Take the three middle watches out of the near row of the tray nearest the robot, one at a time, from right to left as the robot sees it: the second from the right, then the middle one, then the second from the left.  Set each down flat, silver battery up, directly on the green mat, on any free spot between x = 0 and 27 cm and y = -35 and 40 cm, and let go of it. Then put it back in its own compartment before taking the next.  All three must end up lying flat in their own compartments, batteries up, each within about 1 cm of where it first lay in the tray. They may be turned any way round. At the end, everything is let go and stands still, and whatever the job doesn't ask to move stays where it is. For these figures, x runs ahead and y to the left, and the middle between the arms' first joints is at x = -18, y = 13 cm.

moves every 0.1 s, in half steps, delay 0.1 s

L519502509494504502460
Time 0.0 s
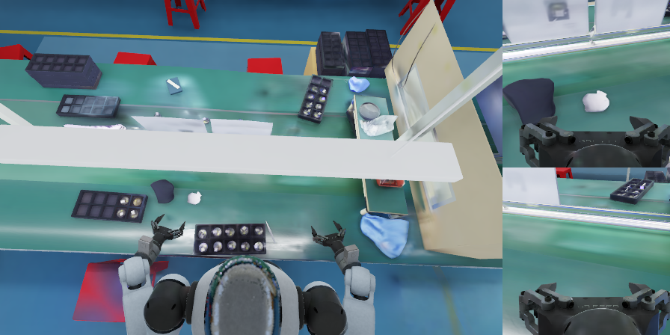C566 R582778305480559579597503523103e576731158 L416780312521560577596502471104e425742168

L537502516490508507460
L560498524489512511460e365448519
L570500525485514511476e260366544
L585512510477520514488
L590518504475520518500e260330687
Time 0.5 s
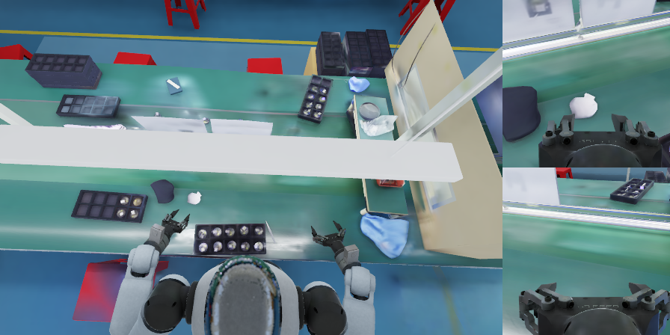C566 R582778305480559579597503523103e576731158 L427780317522569569593505465053e396728179

L600520493473522520500e319360735
L605518489471524518500e378378773
L603514485473524518500
L595512482477524522500
L593526458472524528500e614304847
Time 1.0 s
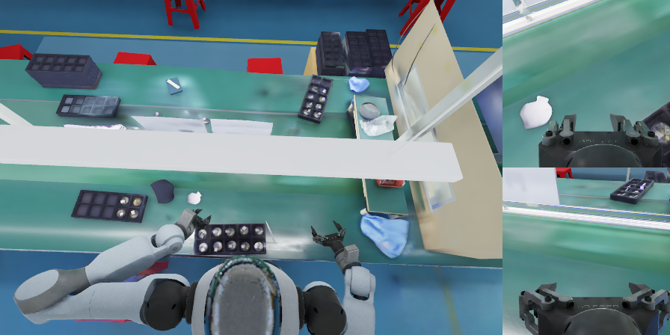C566 R582778305480559579597503523103e576731158 L452784316523585548585506448051e362690240

L614532442468526526500e654386798
L622532432469526522500e662456728
L606526437475524518500
L592524436477520514500
L586522434479518513500
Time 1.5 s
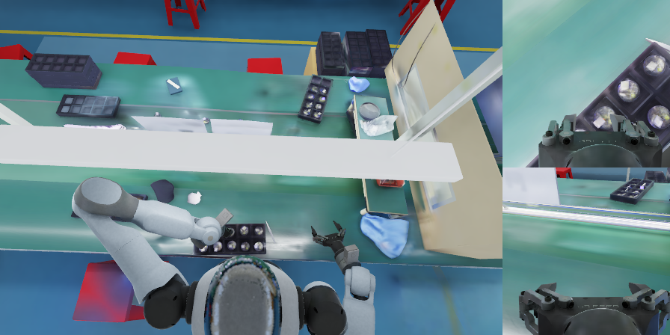C566 R582778305480559579597503523103e576731158 L477791300512597520572506431051e395666300

L576522433481516513500
L572522435483514511500
L558520444485512509500
L549516451488510507500
L526508476494504504500e533536516
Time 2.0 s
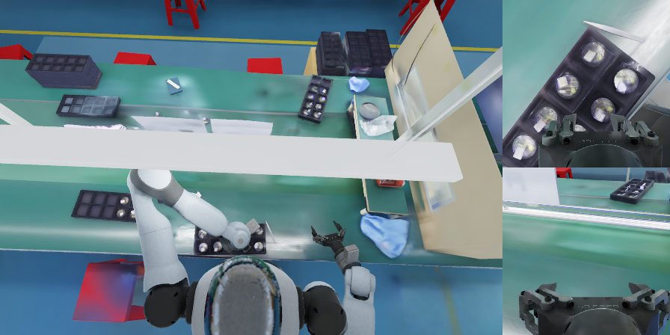C566 R582778305480559579597503523103e576731158 L494797283502600503562501421051e423672316

L512502495e502526506
hold
hold
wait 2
L500524500500498500500
L498548502500494500500
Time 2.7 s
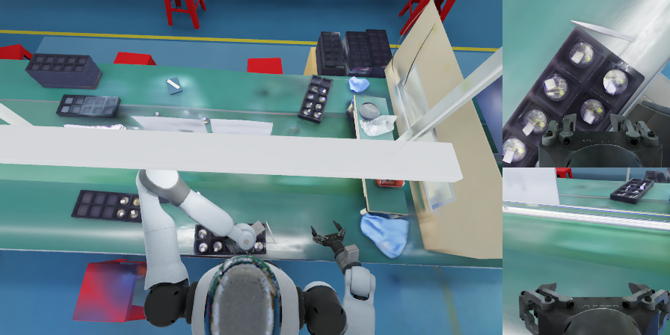C566 R582778305480559579597503523103e576731158 L497798281501600501561500421051e427677318

L496548498e492560505
L500534498e488556501
L500520500
L500512504
L498508504
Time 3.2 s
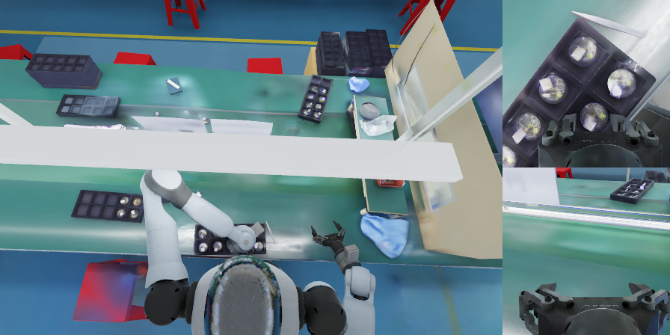C566 R582778305480559579597503523103e576731158 L496806281501600501563500422051e426687319

L498506502e484524495
L498504502500500500465e482526495
L500502500500498500465
L502490504500500500475
L502478502500500500476
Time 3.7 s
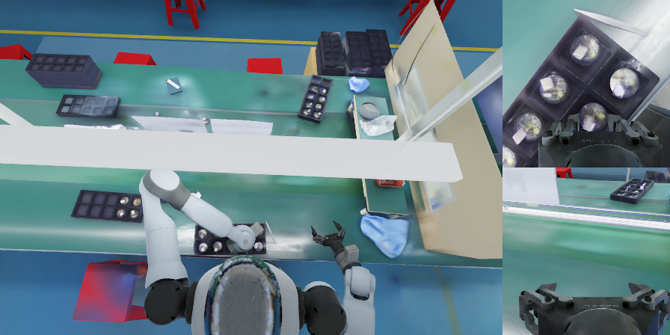C566 R582778305480559579597503523103e576731158 L496807281501600501563500422041e423690318

L502464504502500498476
L500456502e482480495
L498464506e484484495
L501474508
L500486506
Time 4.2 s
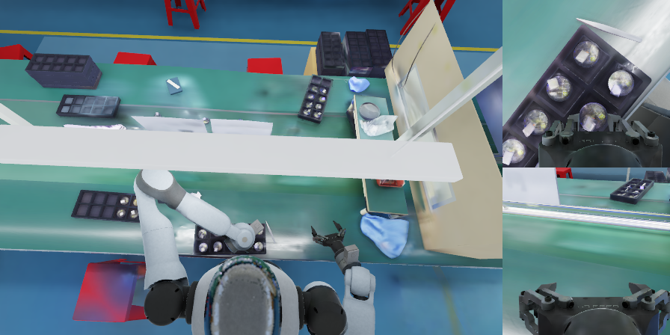C566 R582778305480559579597503523103e576731158 L496799282501600501563500423041e420686317

L500494504
hold
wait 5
L501500516
L500500532
L501500568
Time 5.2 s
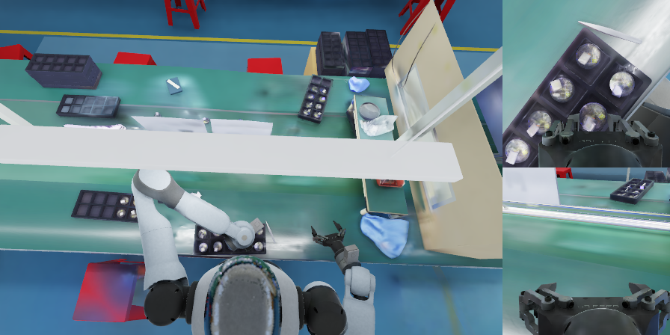C566 R582778305480559579597503523103e576731158 L496798284501600501563500422041e419683317

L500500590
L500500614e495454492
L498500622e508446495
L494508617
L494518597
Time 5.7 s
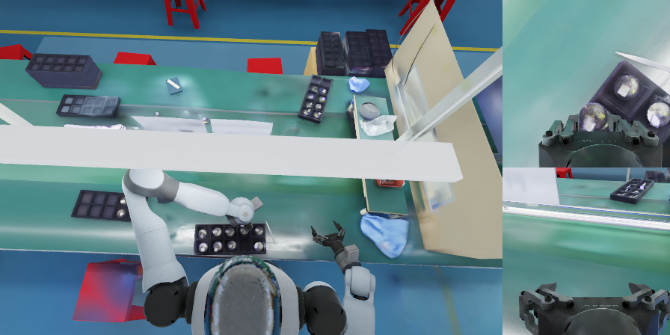C566 R582778305480559579597503523103e576731158 L496798307502600501562499422041e417676315

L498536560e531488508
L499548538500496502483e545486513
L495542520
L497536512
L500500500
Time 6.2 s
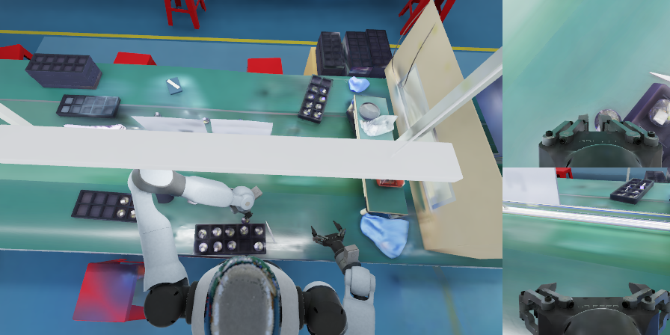C566 R582778305480559579597503523103e576731158 L495807319501600501563500423016e422675316

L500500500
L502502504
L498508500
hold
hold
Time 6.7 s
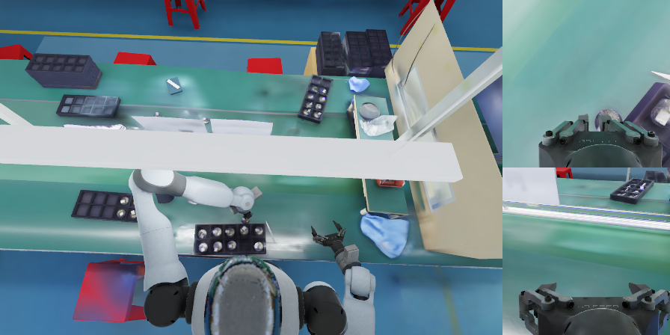C566 R582778305480559579597503523103e576731158 L495807319501600501563500423016e422675317

L500490502
L500476502
L502466500498488498500e514446493
L502464496496478496500e513442491
L500472494492460497540
L499482486486442495540
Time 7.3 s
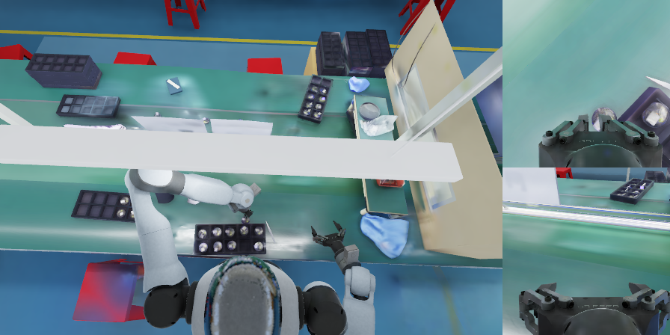C566 R582778305480559579597503523103e576731158 L495801318503600498573496432021e421670315

L499492486485436493530
L499496488485436493511
L499500486488454495500
L504506476487464493500
L511500485494484494500
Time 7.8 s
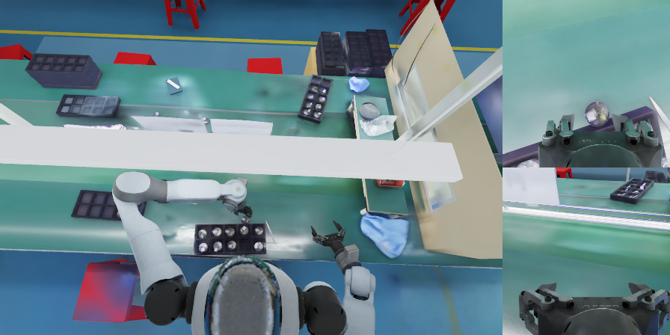C566 R582778305480559579597503523103e576731158 L494799315511599490596487476056e404688310

L505502490
hold
hold
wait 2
L504510498502504502500
L506522496502508502500
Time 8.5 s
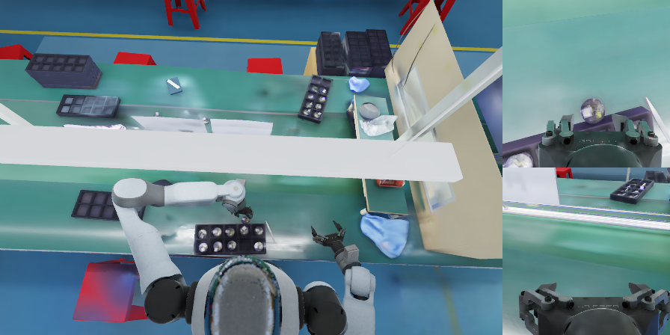C566 R582778305480559579597503523103e576731158 L495800314513599489597485480056e400697308

L507532491500510502500
L502538496500508502500
L502530496
L500522496
L502512500e511490507
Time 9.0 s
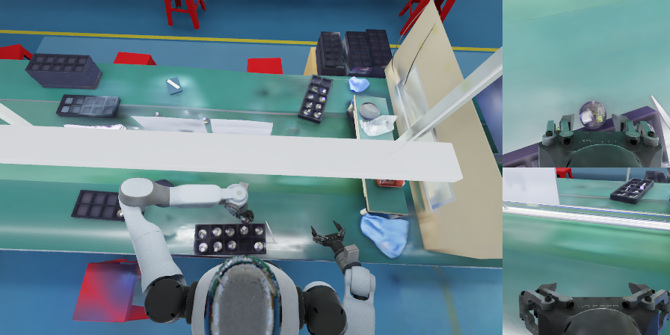C566 R582778305480559579597503523103e576731158 L496806313511599489596486474056e403699309

L500508500e511486507
L500504504502500500460
L500504502502500500460
L500502500500500502470
L500500498500500502475
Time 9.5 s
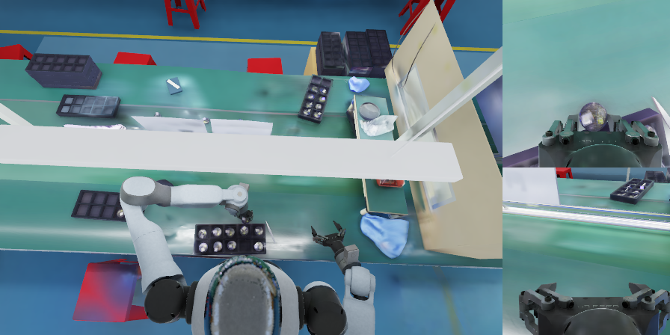C566 R582778305480559579597503523103e576731158 L496808313511599490596486474041e404698310

L500494500500500500475
L498490504500500500475
L499490510510502499490
L499490516520506499490
L499492512528510498490
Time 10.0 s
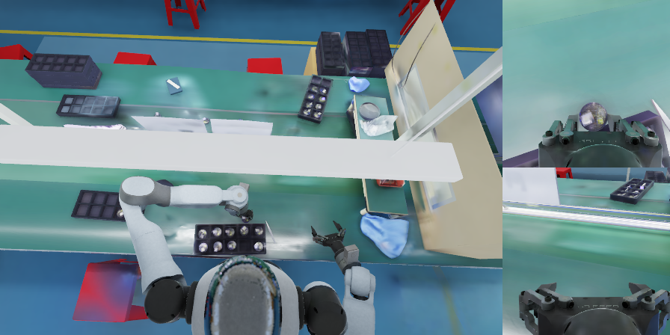C566 R582778305480559579597503523103e576731158 L497807315511599495595488472041e404697310

L497494514534510500490
L497498510536512500490e504480504
L497500510536512498490e509480507
L498502506530512498490
L500504502524510500490
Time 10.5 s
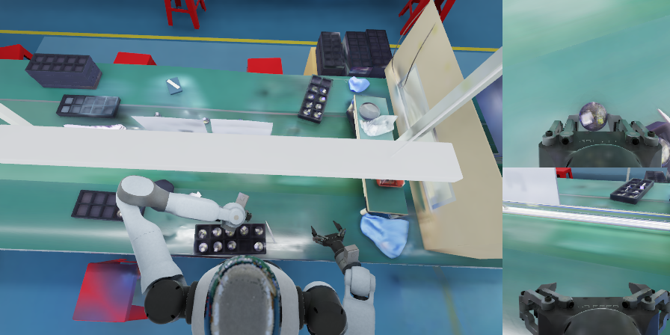C566 R582778305480559579597503523103e576731158 L496806320514596525592497461041e403695310

L500502498512504501490
L499502492
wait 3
L498508500
L500516500
L500518500
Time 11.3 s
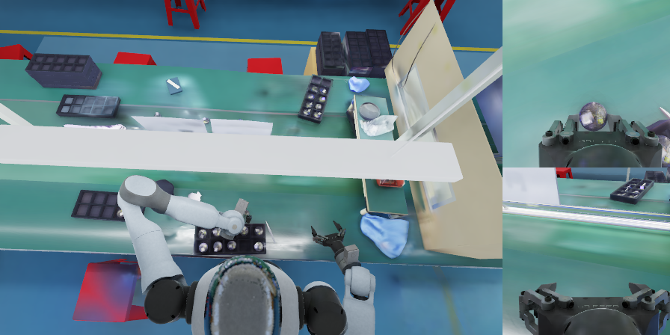C566 R582778305480559579597503523103e576731158 L496807320515594532591500459041e405696310

L500516502e515488509
L500510502e517480511
L498506504
L498506502500500500516
L498506502500500500516
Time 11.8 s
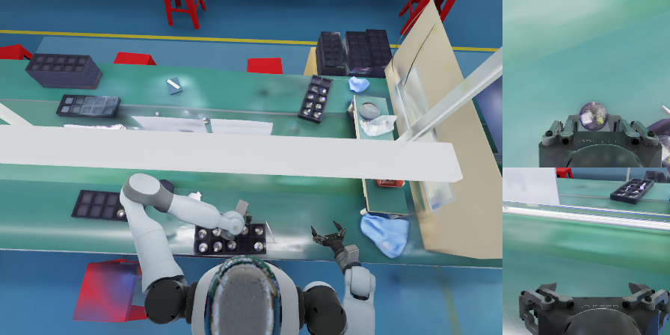C566 R582778305480559579597503523103e576731158 L496809320515594532591500458042e407694312

L498504502500500500513
Le508490503
L500490502494504504500e508474505
L500474504490510507500
L505466510485516509500
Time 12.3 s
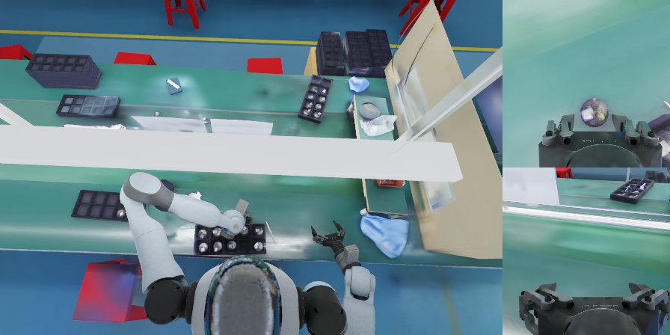C566 R582778305480559579597503523103e576731158 L495809319513595528590501456056e408692312

L503468508477520514500
L505472516477522516500
L503480518477520516500
L501490514481514513500
L503494516489510509500
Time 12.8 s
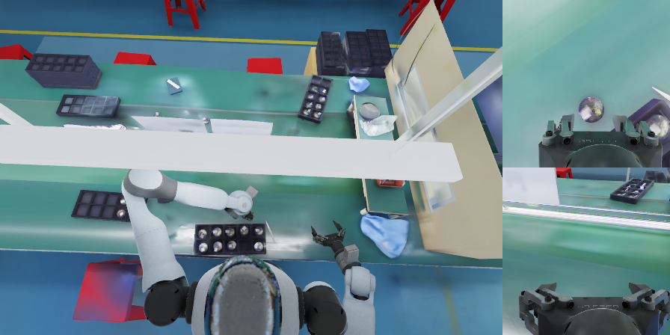C566 R582778305480559579597503523103e576731158 L496803319503600505580500440056e414682314

L503496510494504504500e524476506
L502498506e514480503
L498500504
hold
hold
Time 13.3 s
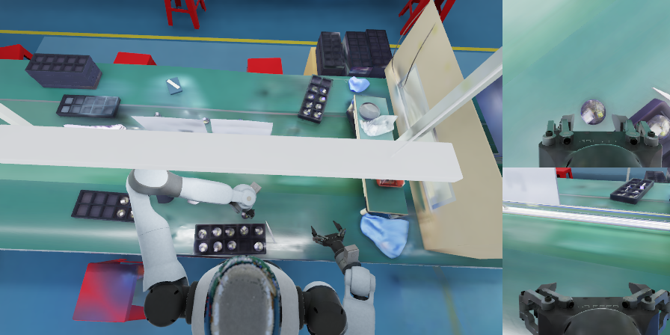C566 R582778305480559579597503523103e576731158 L496802320501600501578500437056e418679316

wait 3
L500510498
L502522498
L500530496
L500532498e516502505
L500526498e518496505
L498518502
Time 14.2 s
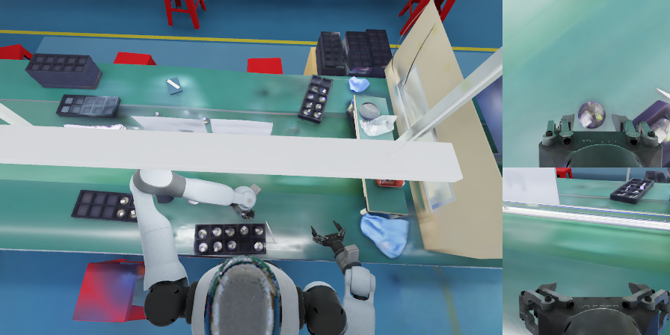C566 R582778305480559579597503523103e576731158 L496808319501600501578500438056e420681317

L498510504502500500460
L500506500500500500460
L500504498500502500470
L500502498500502500476e506492502
L500484496500500500476e504476498
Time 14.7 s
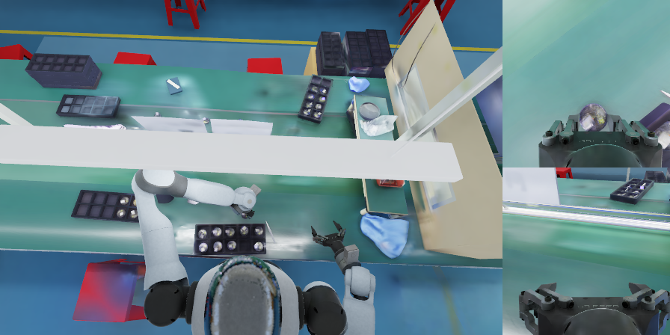C566 R582778305480559579597503523103e576731158 L496810320501600502578501437040e421680317

L498464498500500500476
L499450490
L501446478500504500490
L502460444500510500490
L501476420500514500490
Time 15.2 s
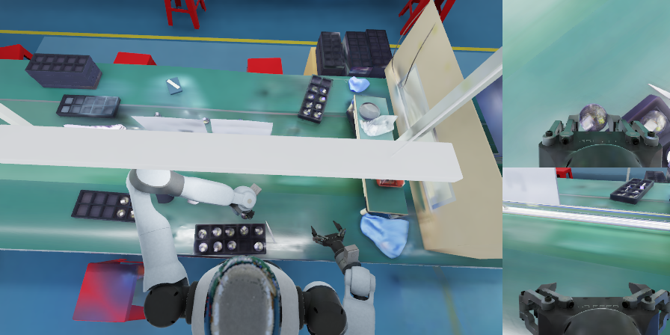C566 R582778305480559579597503523103e576731158 L496800317501600502577501436040e421673316

L498490388498518500490
L500496376500520500490e518498505
L500502376498520500490
L496508384498520500490
L496510418498514500490
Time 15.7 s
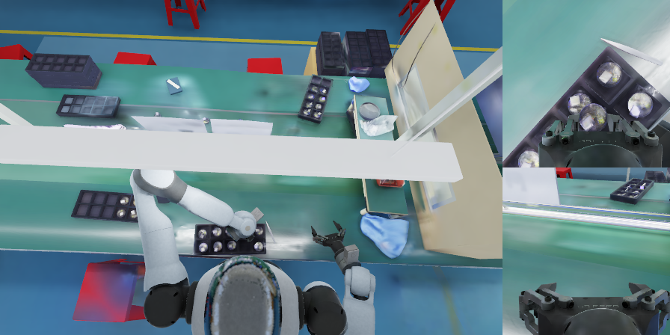C566 R582778305480559579597503523103e576731158 L497799291501600502568501426040e425673317

L496510440498510500490e501550508
L498506474e488542503
L501502484
hold
hold
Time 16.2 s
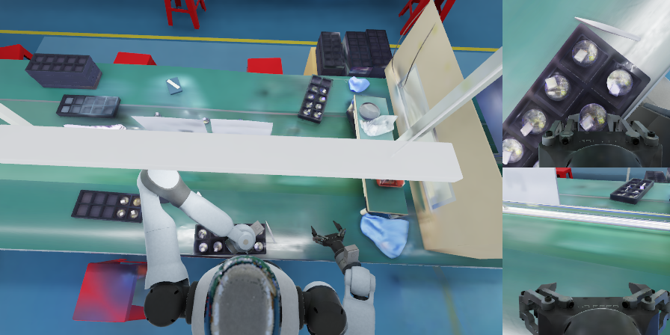C566 R582778305480559579597503523103e576731158 L496800281501600502563500423040e426679318

hold
L502510500
L502520500
L500528500
L502528500e488548501
L500524498e484550499
L500520498
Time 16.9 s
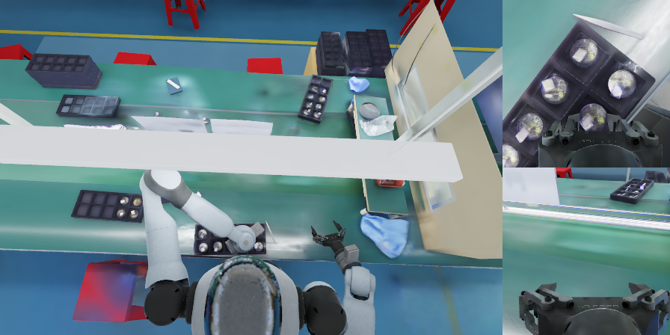C566 R582778305480559579597503523103e576731158 L496805281501600502563501422040e426685319

L502510502500500500514
L500506502500500500506
Le490516497
Le490516497
L500486498
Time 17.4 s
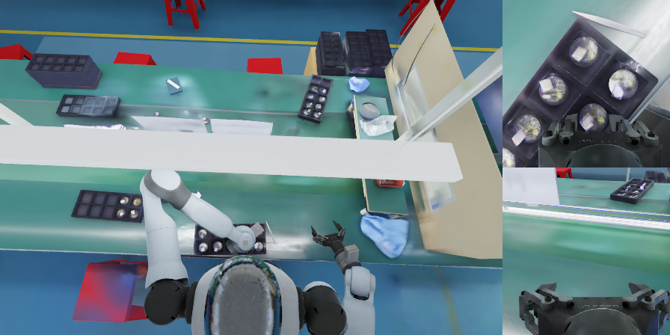C566 R582778305480559579597503523103e576731158 L497807281501600502563500422046e424689318

L500470502
L498462500500500500506
L492462501500500500506
L472474500e459486487
L454486501e443488480
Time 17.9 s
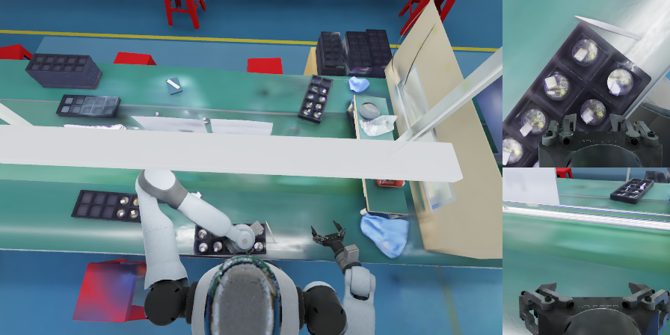C566 R582778305480559579597503523103e576731158 L495800281502600501563500423051e420685317

L438498496500502500500
L429502495500504500500
L441502492
L462502495e471476484
L482500497e494480494
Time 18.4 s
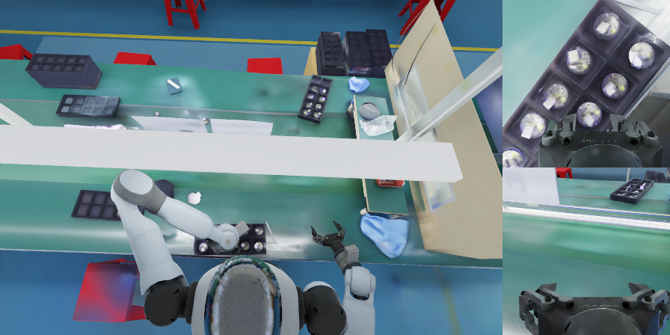C566 R582778305480559579597503523103e576731158 L481800281502600502562500422051e406682311

L492500501
hold
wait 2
L500514500502498498500
L502526502504496494500
L498532496
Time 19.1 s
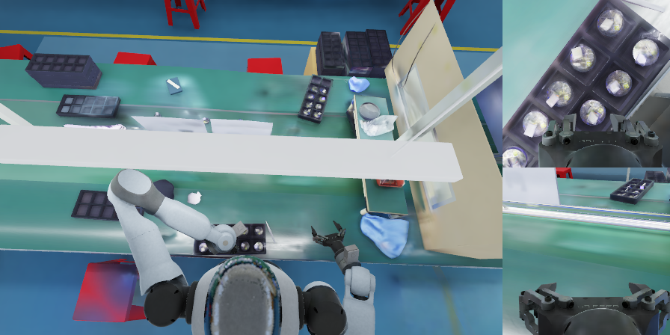C566 R582778305480559579597503523103e576731158 L480801282503600503562501422051e405681310

L496530498
L498522500e515506509
L500516500e517500509
L500508502502500502464
L500504502500500500464
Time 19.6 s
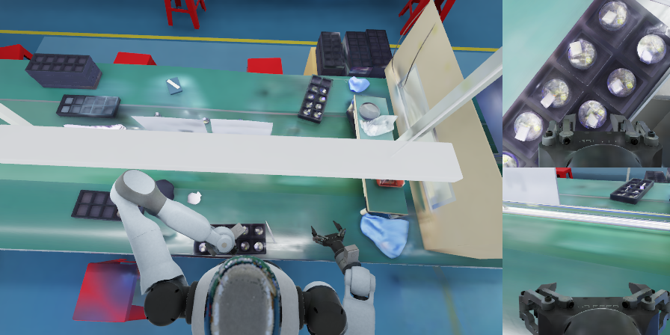C566 R582778305480559579597503523103e576731158 L480807281504600503563500423046e405684311

L500492500500500500474
L500480500500500500476
L500464500500502500476
L500456502500500500476
L501464508
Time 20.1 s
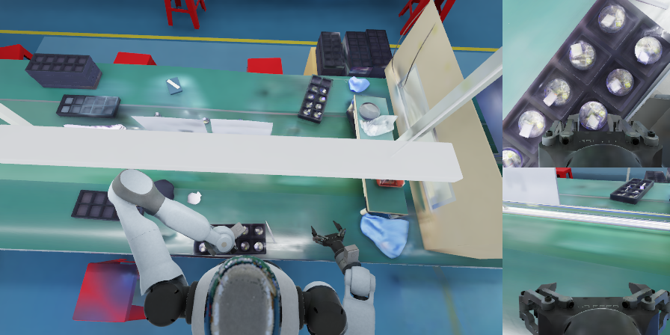C566 R582778305480559579597503523103e576731158 L480802281504600503563500423041e405681310

L501474512
L501488508e504476500
L502496502e508484501
hold
hold
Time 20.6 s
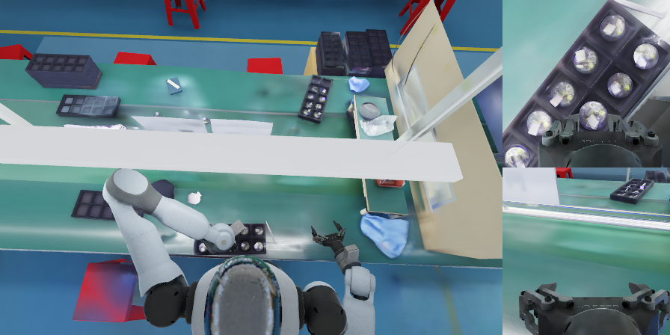C566 R582778305480559579597503523103e576731158 L480798283504600504564500423041e404675309

hold
L499498514
L498498532
L495500569
L494500591e497460488
L494500615e509450491
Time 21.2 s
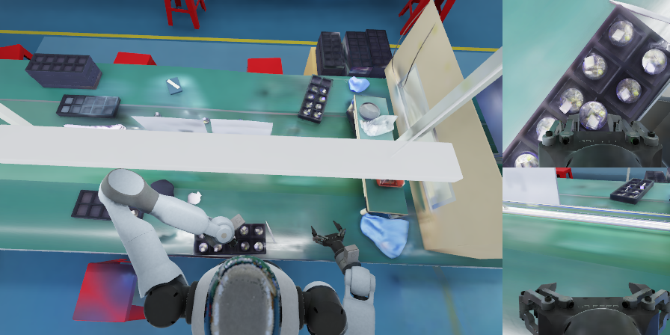C566 R582778305480559579597503523103e576731158 L479798290504600502563499422041e403673308

L490500625
L492508613
L492516597e529476510
L496534562e545480519
L493544547
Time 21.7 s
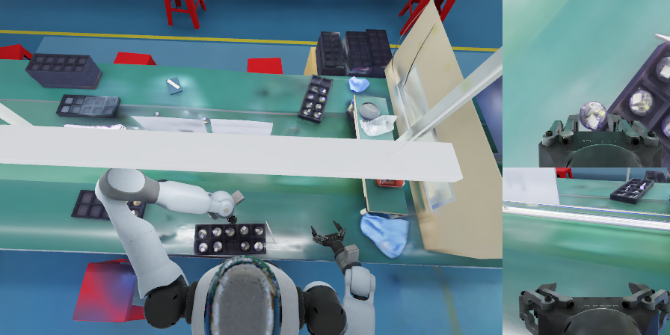C566 R582778305480559579597503523103e576731158 L479801314505600503563499422041e406665308

L495544518
L497538508e541498517
L500524502e547480515
L494512506
L498506504502500500517
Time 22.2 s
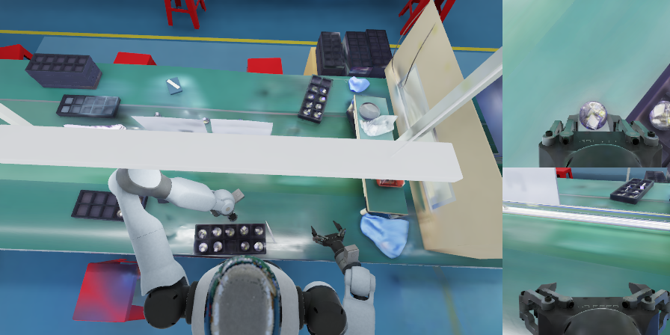C566 R582778305480559579597503523103e576731158 L478809318504600503563500423041e416664312

L500504502500500500517e528482504
L498504500500500502514e528482504
L496500506
L498484504
L500468502
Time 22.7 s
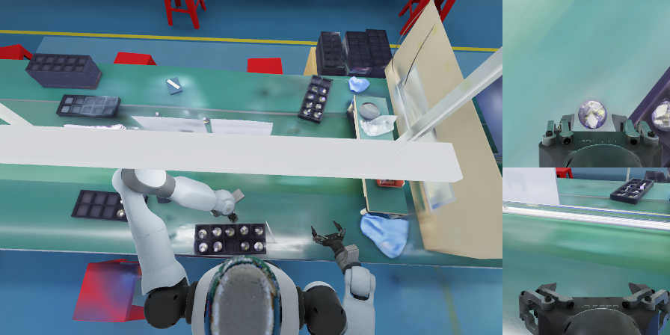C566 R582778305480559579597503523103e576731158 L478809318504600503563500423056e419661312

L502460502
L500462500e515450485
L500476500e519462491
L498492502
hold
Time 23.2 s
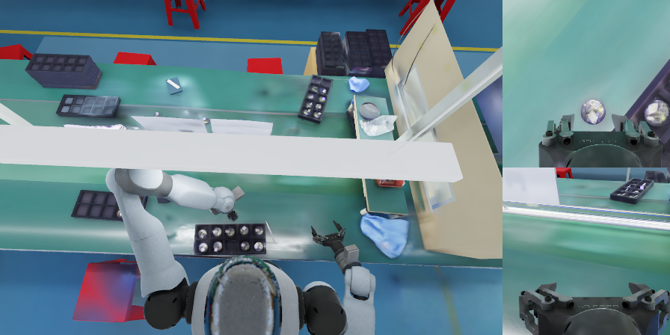C566 R582778305480559579597503523103e576731158 L478802319504600504563501423056e420654310

hold
hold
L502512498
L506524500
L502530502
L498530504
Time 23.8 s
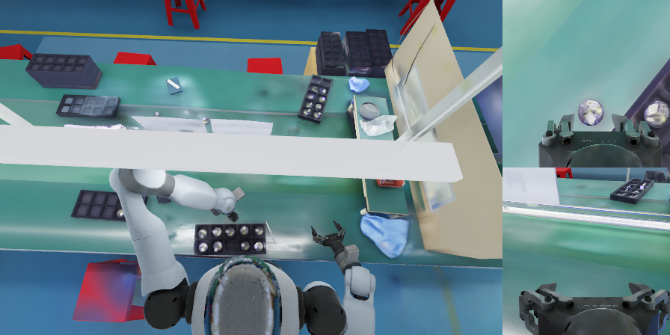C566 R582778305480559579597503523103e576731158 L479805318504600503564500423056e421656311

L498526504
L498522502
L498512504500500500460
L498506502500500500460
L500502502500502500470e510494501
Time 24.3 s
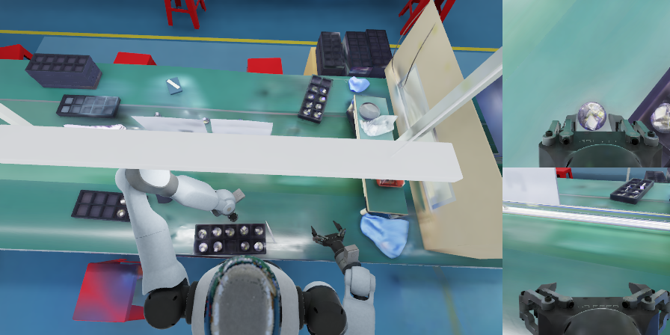C566 R582778305480559579597503523103e576731158 L479810318504600503564500423043e423660313

L500502502500502500476e510494501
L498484502500500500476
L498464502500500500476
L501450492
L505446480
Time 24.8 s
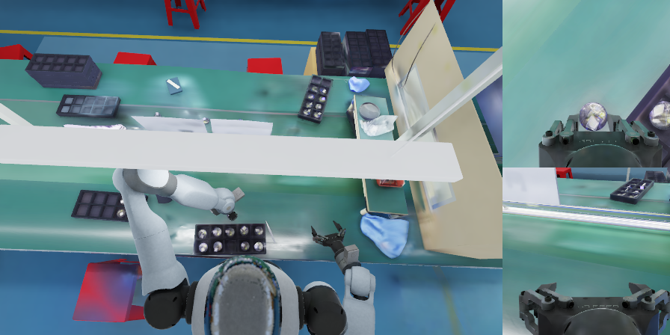C566 R582778305480559579597503523103e576731158 L478805318504600503563500423041e423656311

L503460450
L503474426
L503488392
L504494377
L504502377
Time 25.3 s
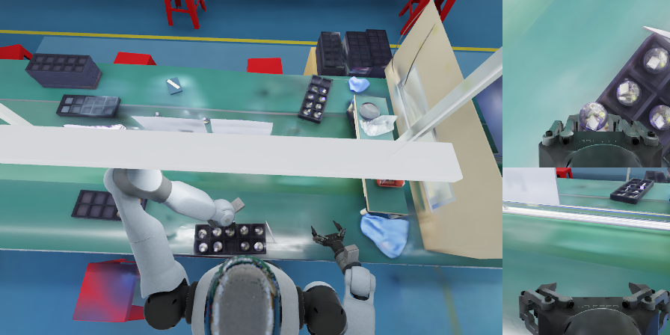C566 R582778305480559579597503523103e576731158 L479798303504600505564501423041e421651308

L504508385e503546522
L502510418e493552522
L502510440
L500506476
L501502490
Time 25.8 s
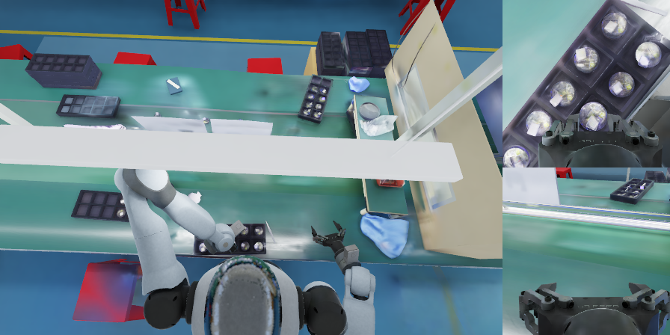C566 R582778305480559579597503523103e576731158 L480800282504600503563500423041e423659312

hold
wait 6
L500510500
L500522500
L496528500
L496528502e485544509
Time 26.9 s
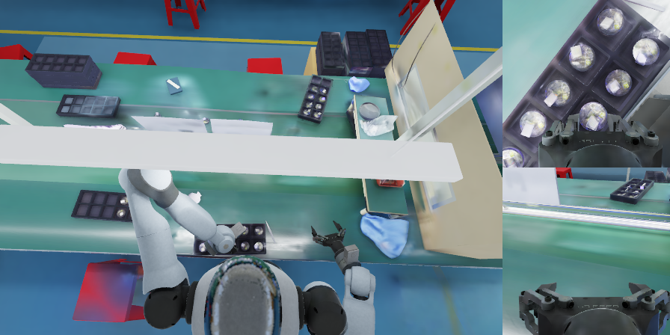C566 R582778305480559579597503523103e576731158 L480803281504600503563500422041e424661314

L498524502e478544507
L502518500
L500510502500500500514
L500506504502500500506
L498502502e488512499
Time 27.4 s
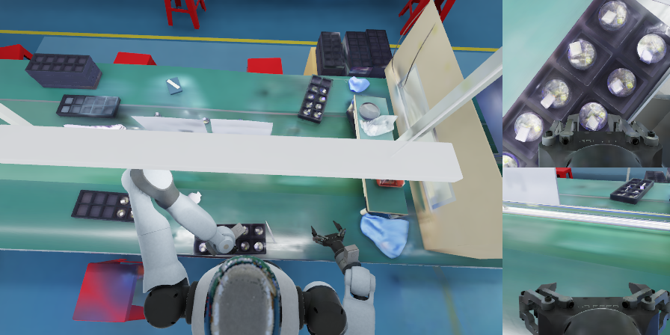C566 R582778305480559579597503523103e576731158 L480807282504600503563500422044e422668315

Le488510499
L500486500
L500472500
L498462500500500500506
L494462498500500500505
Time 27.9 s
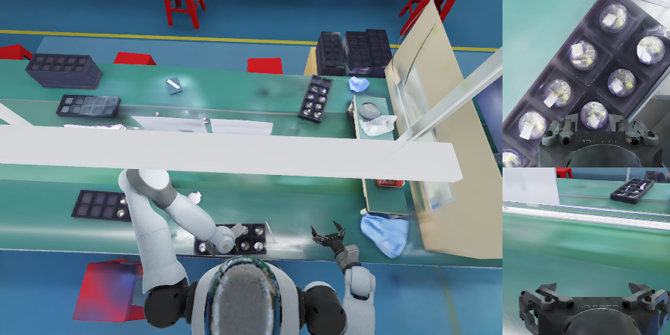C566 R582778305480559579597503523103e576731158 L479804282504600504563501422047e419667314

L476474498e452478475
L456484495500498498500e436486468
L437496492
L429502491498498500500
L443504492
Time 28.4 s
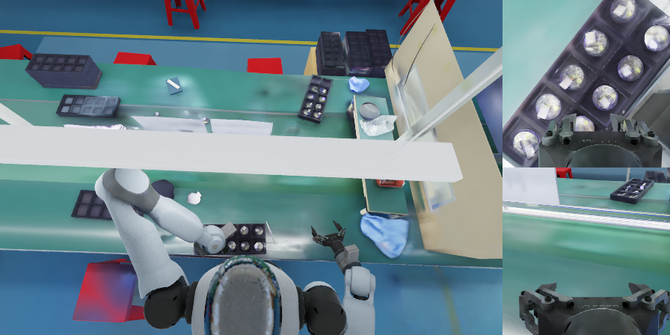C566 R582778305480559579597503523103e576731158 L470799281505600504563500423051e408661307

L462502495
L482500497
L494500496
hold
hold
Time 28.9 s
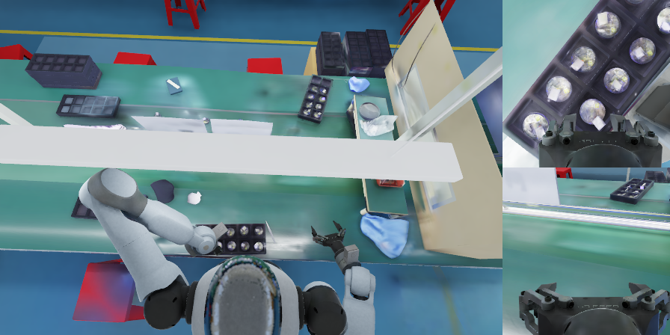C566 R582778305480559579597503523103e576731158 L463800281504600503564500423051e401660303

L500512500500502500500
L502524502500506500500
L500530502
L498530502
L496524500
L496516502
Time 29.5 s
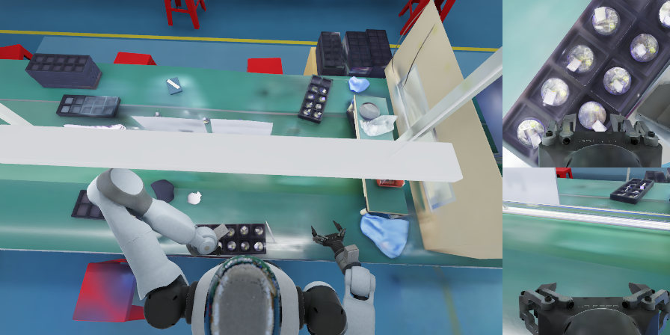C566 R582778305480559579597503523103e576731158 L464805280505600503562500421051e403664306

L498510502502500502465
L498506502502500500465
L498492502500500500474
L500478502500500500475
L500464502500500500475
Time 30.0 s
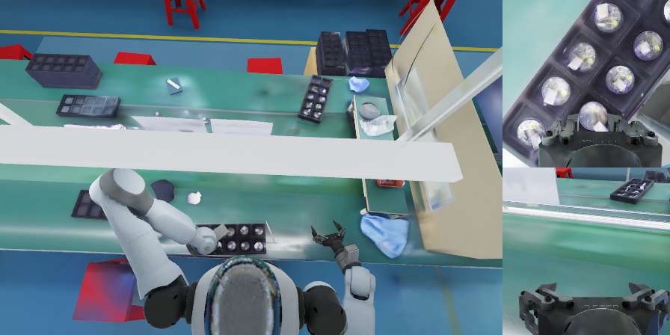C566 R582778305480559579597503523103e576731158 L463806281504600504562501421041e403665306

L502458500
L502464506
L503474508e480482477
L500488506e483494487
L500496502
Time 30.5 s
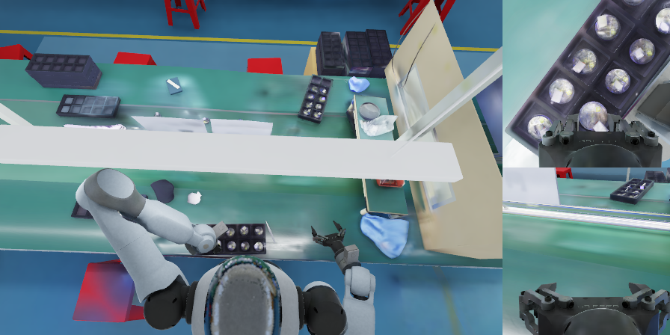C566 R582778305480559579597503523103e576731158 L463798282504600503562500421041e400658301

hold
hold
L499500518
L498500534
L497500570
L496498592
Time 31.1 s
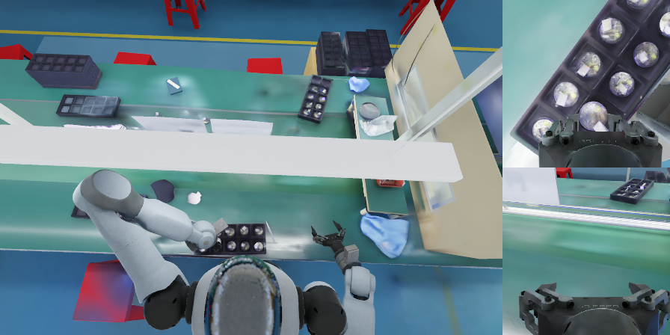C566 R582778305480559579597503523103e576731158 L463798286504600502561499421042e400656300

L494498617
L494500625e530466502
L494508617e547470515
L491516603
L490532567
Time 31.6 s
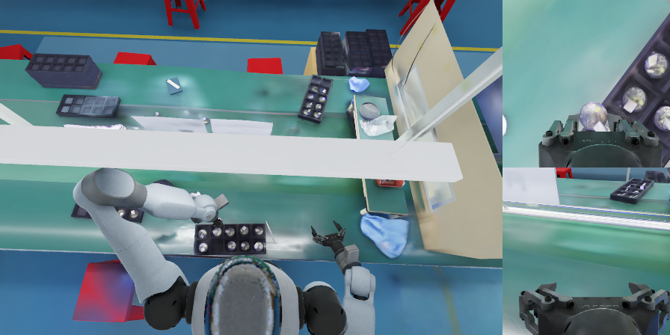C566 R582778305480559579597503523103e576731158 L462799311505600503561499421042e404651300

L495546540e542516531
L499544516e546512531
L495536508
L496526500
L498516500
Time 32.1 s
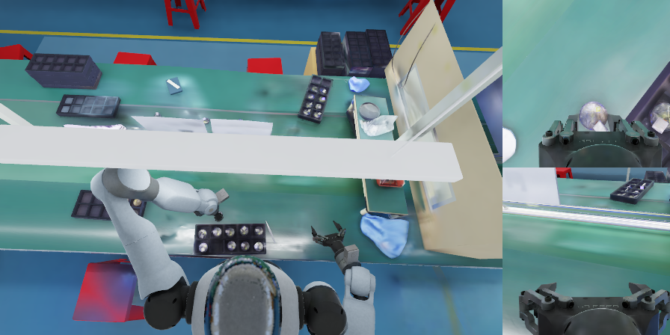C566 R582778305480559579597503523103e576731158 L462808318504600503562500421042e412654306

L498508502500500500516e525494508
L498506504500500500516e529490508
L496502504500500502513
L498500504
L498484502
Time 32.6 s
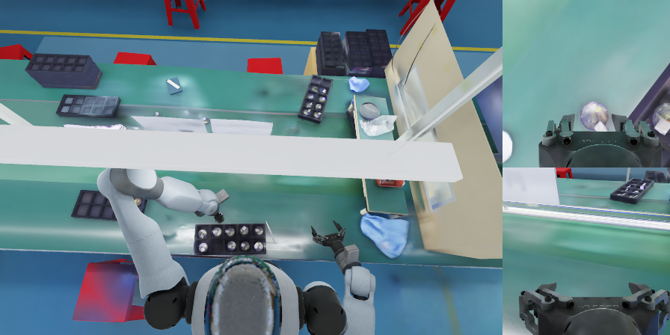C566 R582778305480559579597503523103e576731158 L462810318504600503562500421056e415654307

L498468504
L502462500
L502462498
L502478498
L502492498e512486497
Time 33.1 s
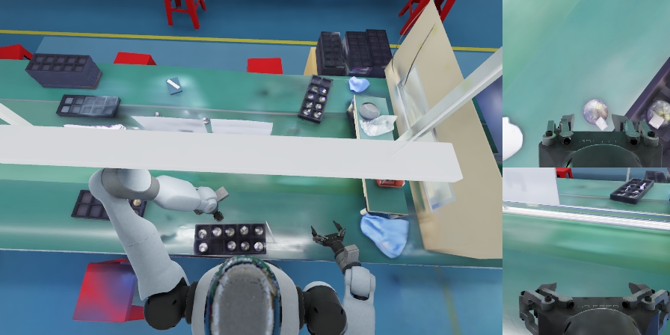C566 R582778305480559579597503523103e576731158 L461802318503600503562501421056e414648304

L502500496e512492501
hold
hold
hold
L502512496
L506524494
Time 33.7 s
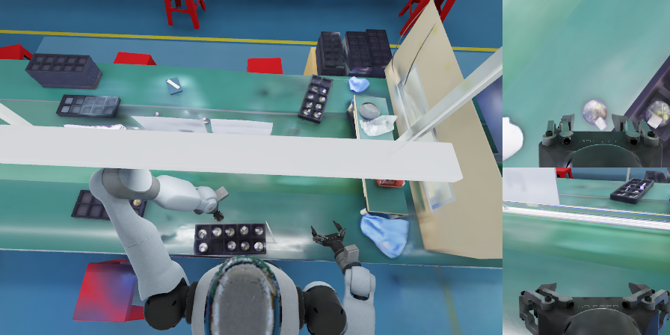C566 R582778305480559579597503523103e576731158 L462802318504600503562500421056e416648304

L504530496
L502530500
L500524504
L500520504
L500512504502500500460
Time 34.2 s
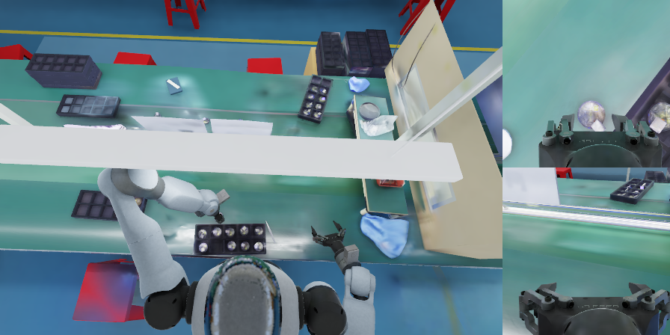C566 R582778305480559579597503523103e576731158 L462809317504600503562500422056e417652307

L500506502502500500460
L500502502500500500470
L498502502500500500475
L498484502500500500475
L498466500500500500475
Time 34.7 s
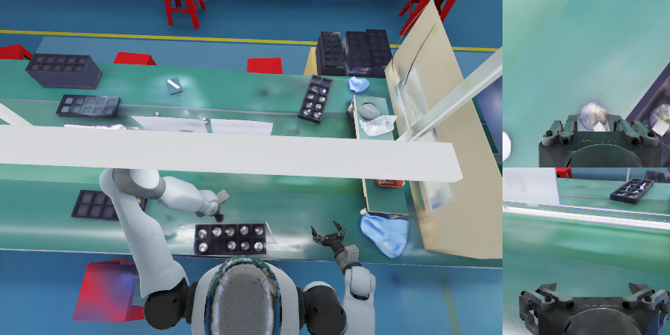C566 R582778305480559579597503523103e576731158 L462809317504600503562500422042e417652307

L501450492
L503446480e502446470
L505460450e502456474
L503474426
L503490392
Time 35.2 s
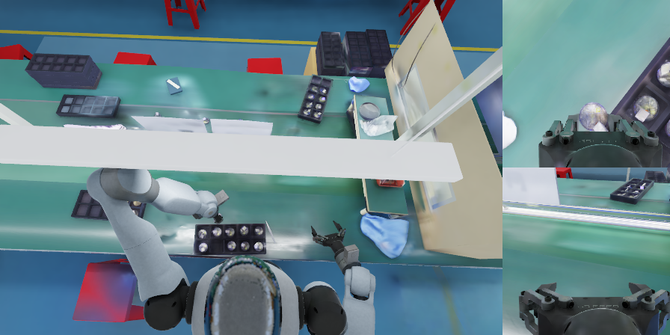C566 R582778305480559579597503523103e576731158 L462799312504600504562501422042e416644302

L504496377
L504502375
L502508384e487538519
L502510416e487542521
L506510441
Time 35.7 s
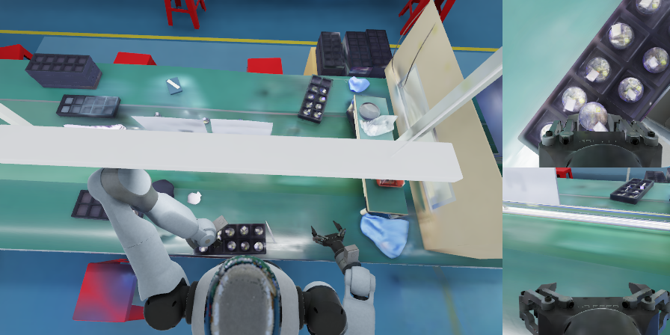C566 R582778305480559579597503523103e576731158 L463799286503600504562501422042e415647304

L504504476
L501502490
hold
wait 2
L502510502
L502522502
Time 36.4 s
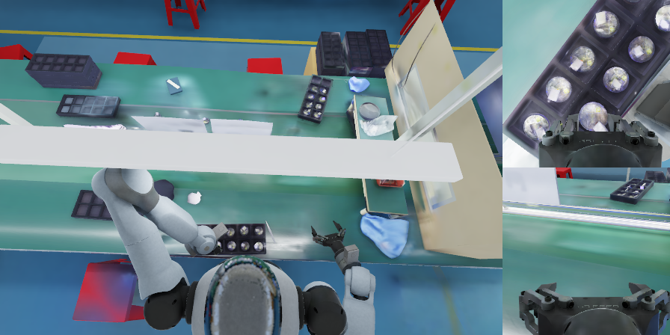C566 R582778305480559579597503523103e576731158 L463800281504600503562500422042e415651306

L500528502
L498528502
L498522500
L498518502
L498512502500500500514
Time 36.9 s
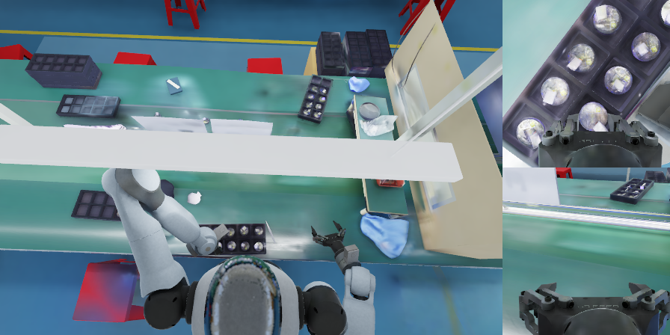C566 R582778305480559579597503523103e576731158 L464806280504600503562500422042e417657309

L498506502500500500505
hold
hold
L500486500
L500472500
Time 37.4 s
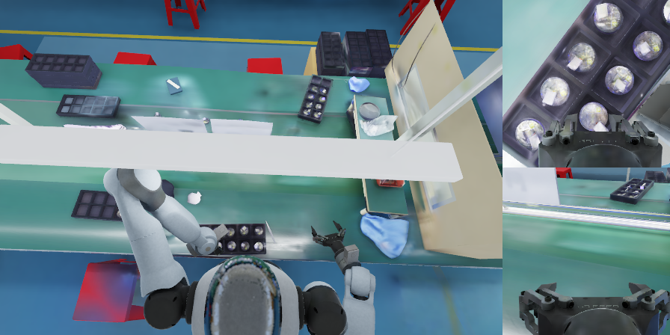C566 R582778305480559579597503523103e576731158 L463807281504600503562500422046e417657309

L500452504500500500534
L503438508500500500534
L504436526502500500525e460438445
L505440538502500498507e458444441
L506456536
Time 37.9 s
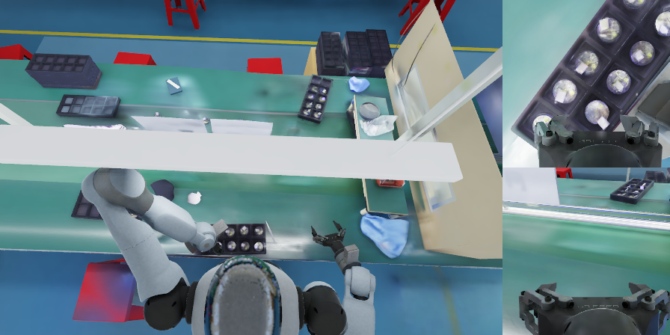C566 R582778305480559579597503523103e576731158 L463794284503600503562500421080e412645301

L504470530
L501486516
L503494508
hold
hold
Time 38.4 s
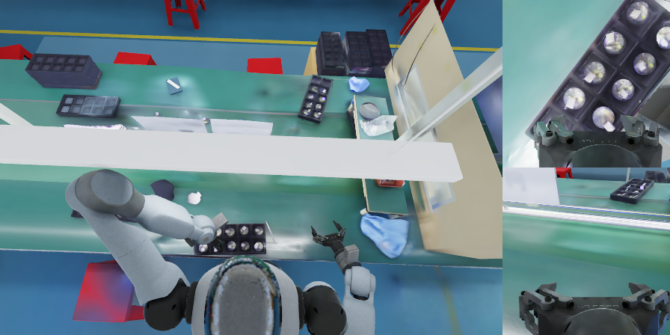C566 R582778305480559579597503523103e576731158 L463789288504600504562500422080e409639295

hold
hold
hold
hold
hold
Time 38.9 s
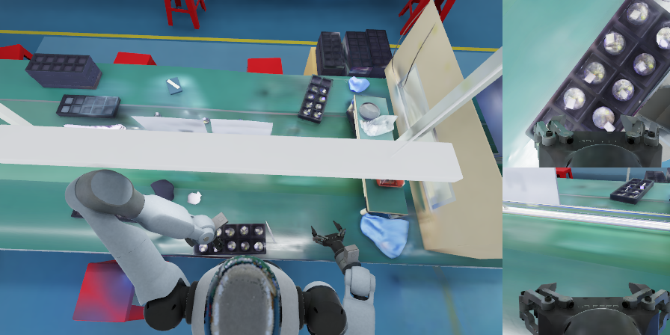C566 R582778305480559579597503523103e576731158 L464789288504600504562500422080e409639295

hold
hold
hold
hold
hold
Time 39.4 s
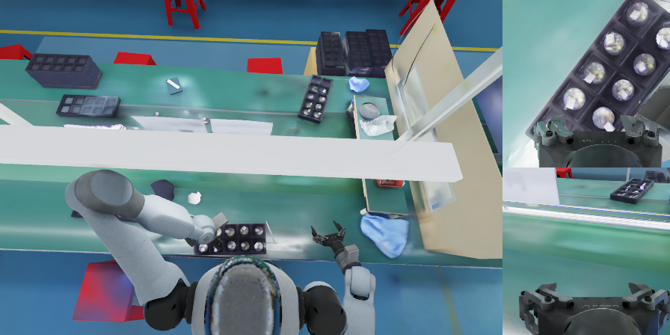C566 R582778305480559579597503523103e576731158 L464789288504600504562500422080e409639295

done
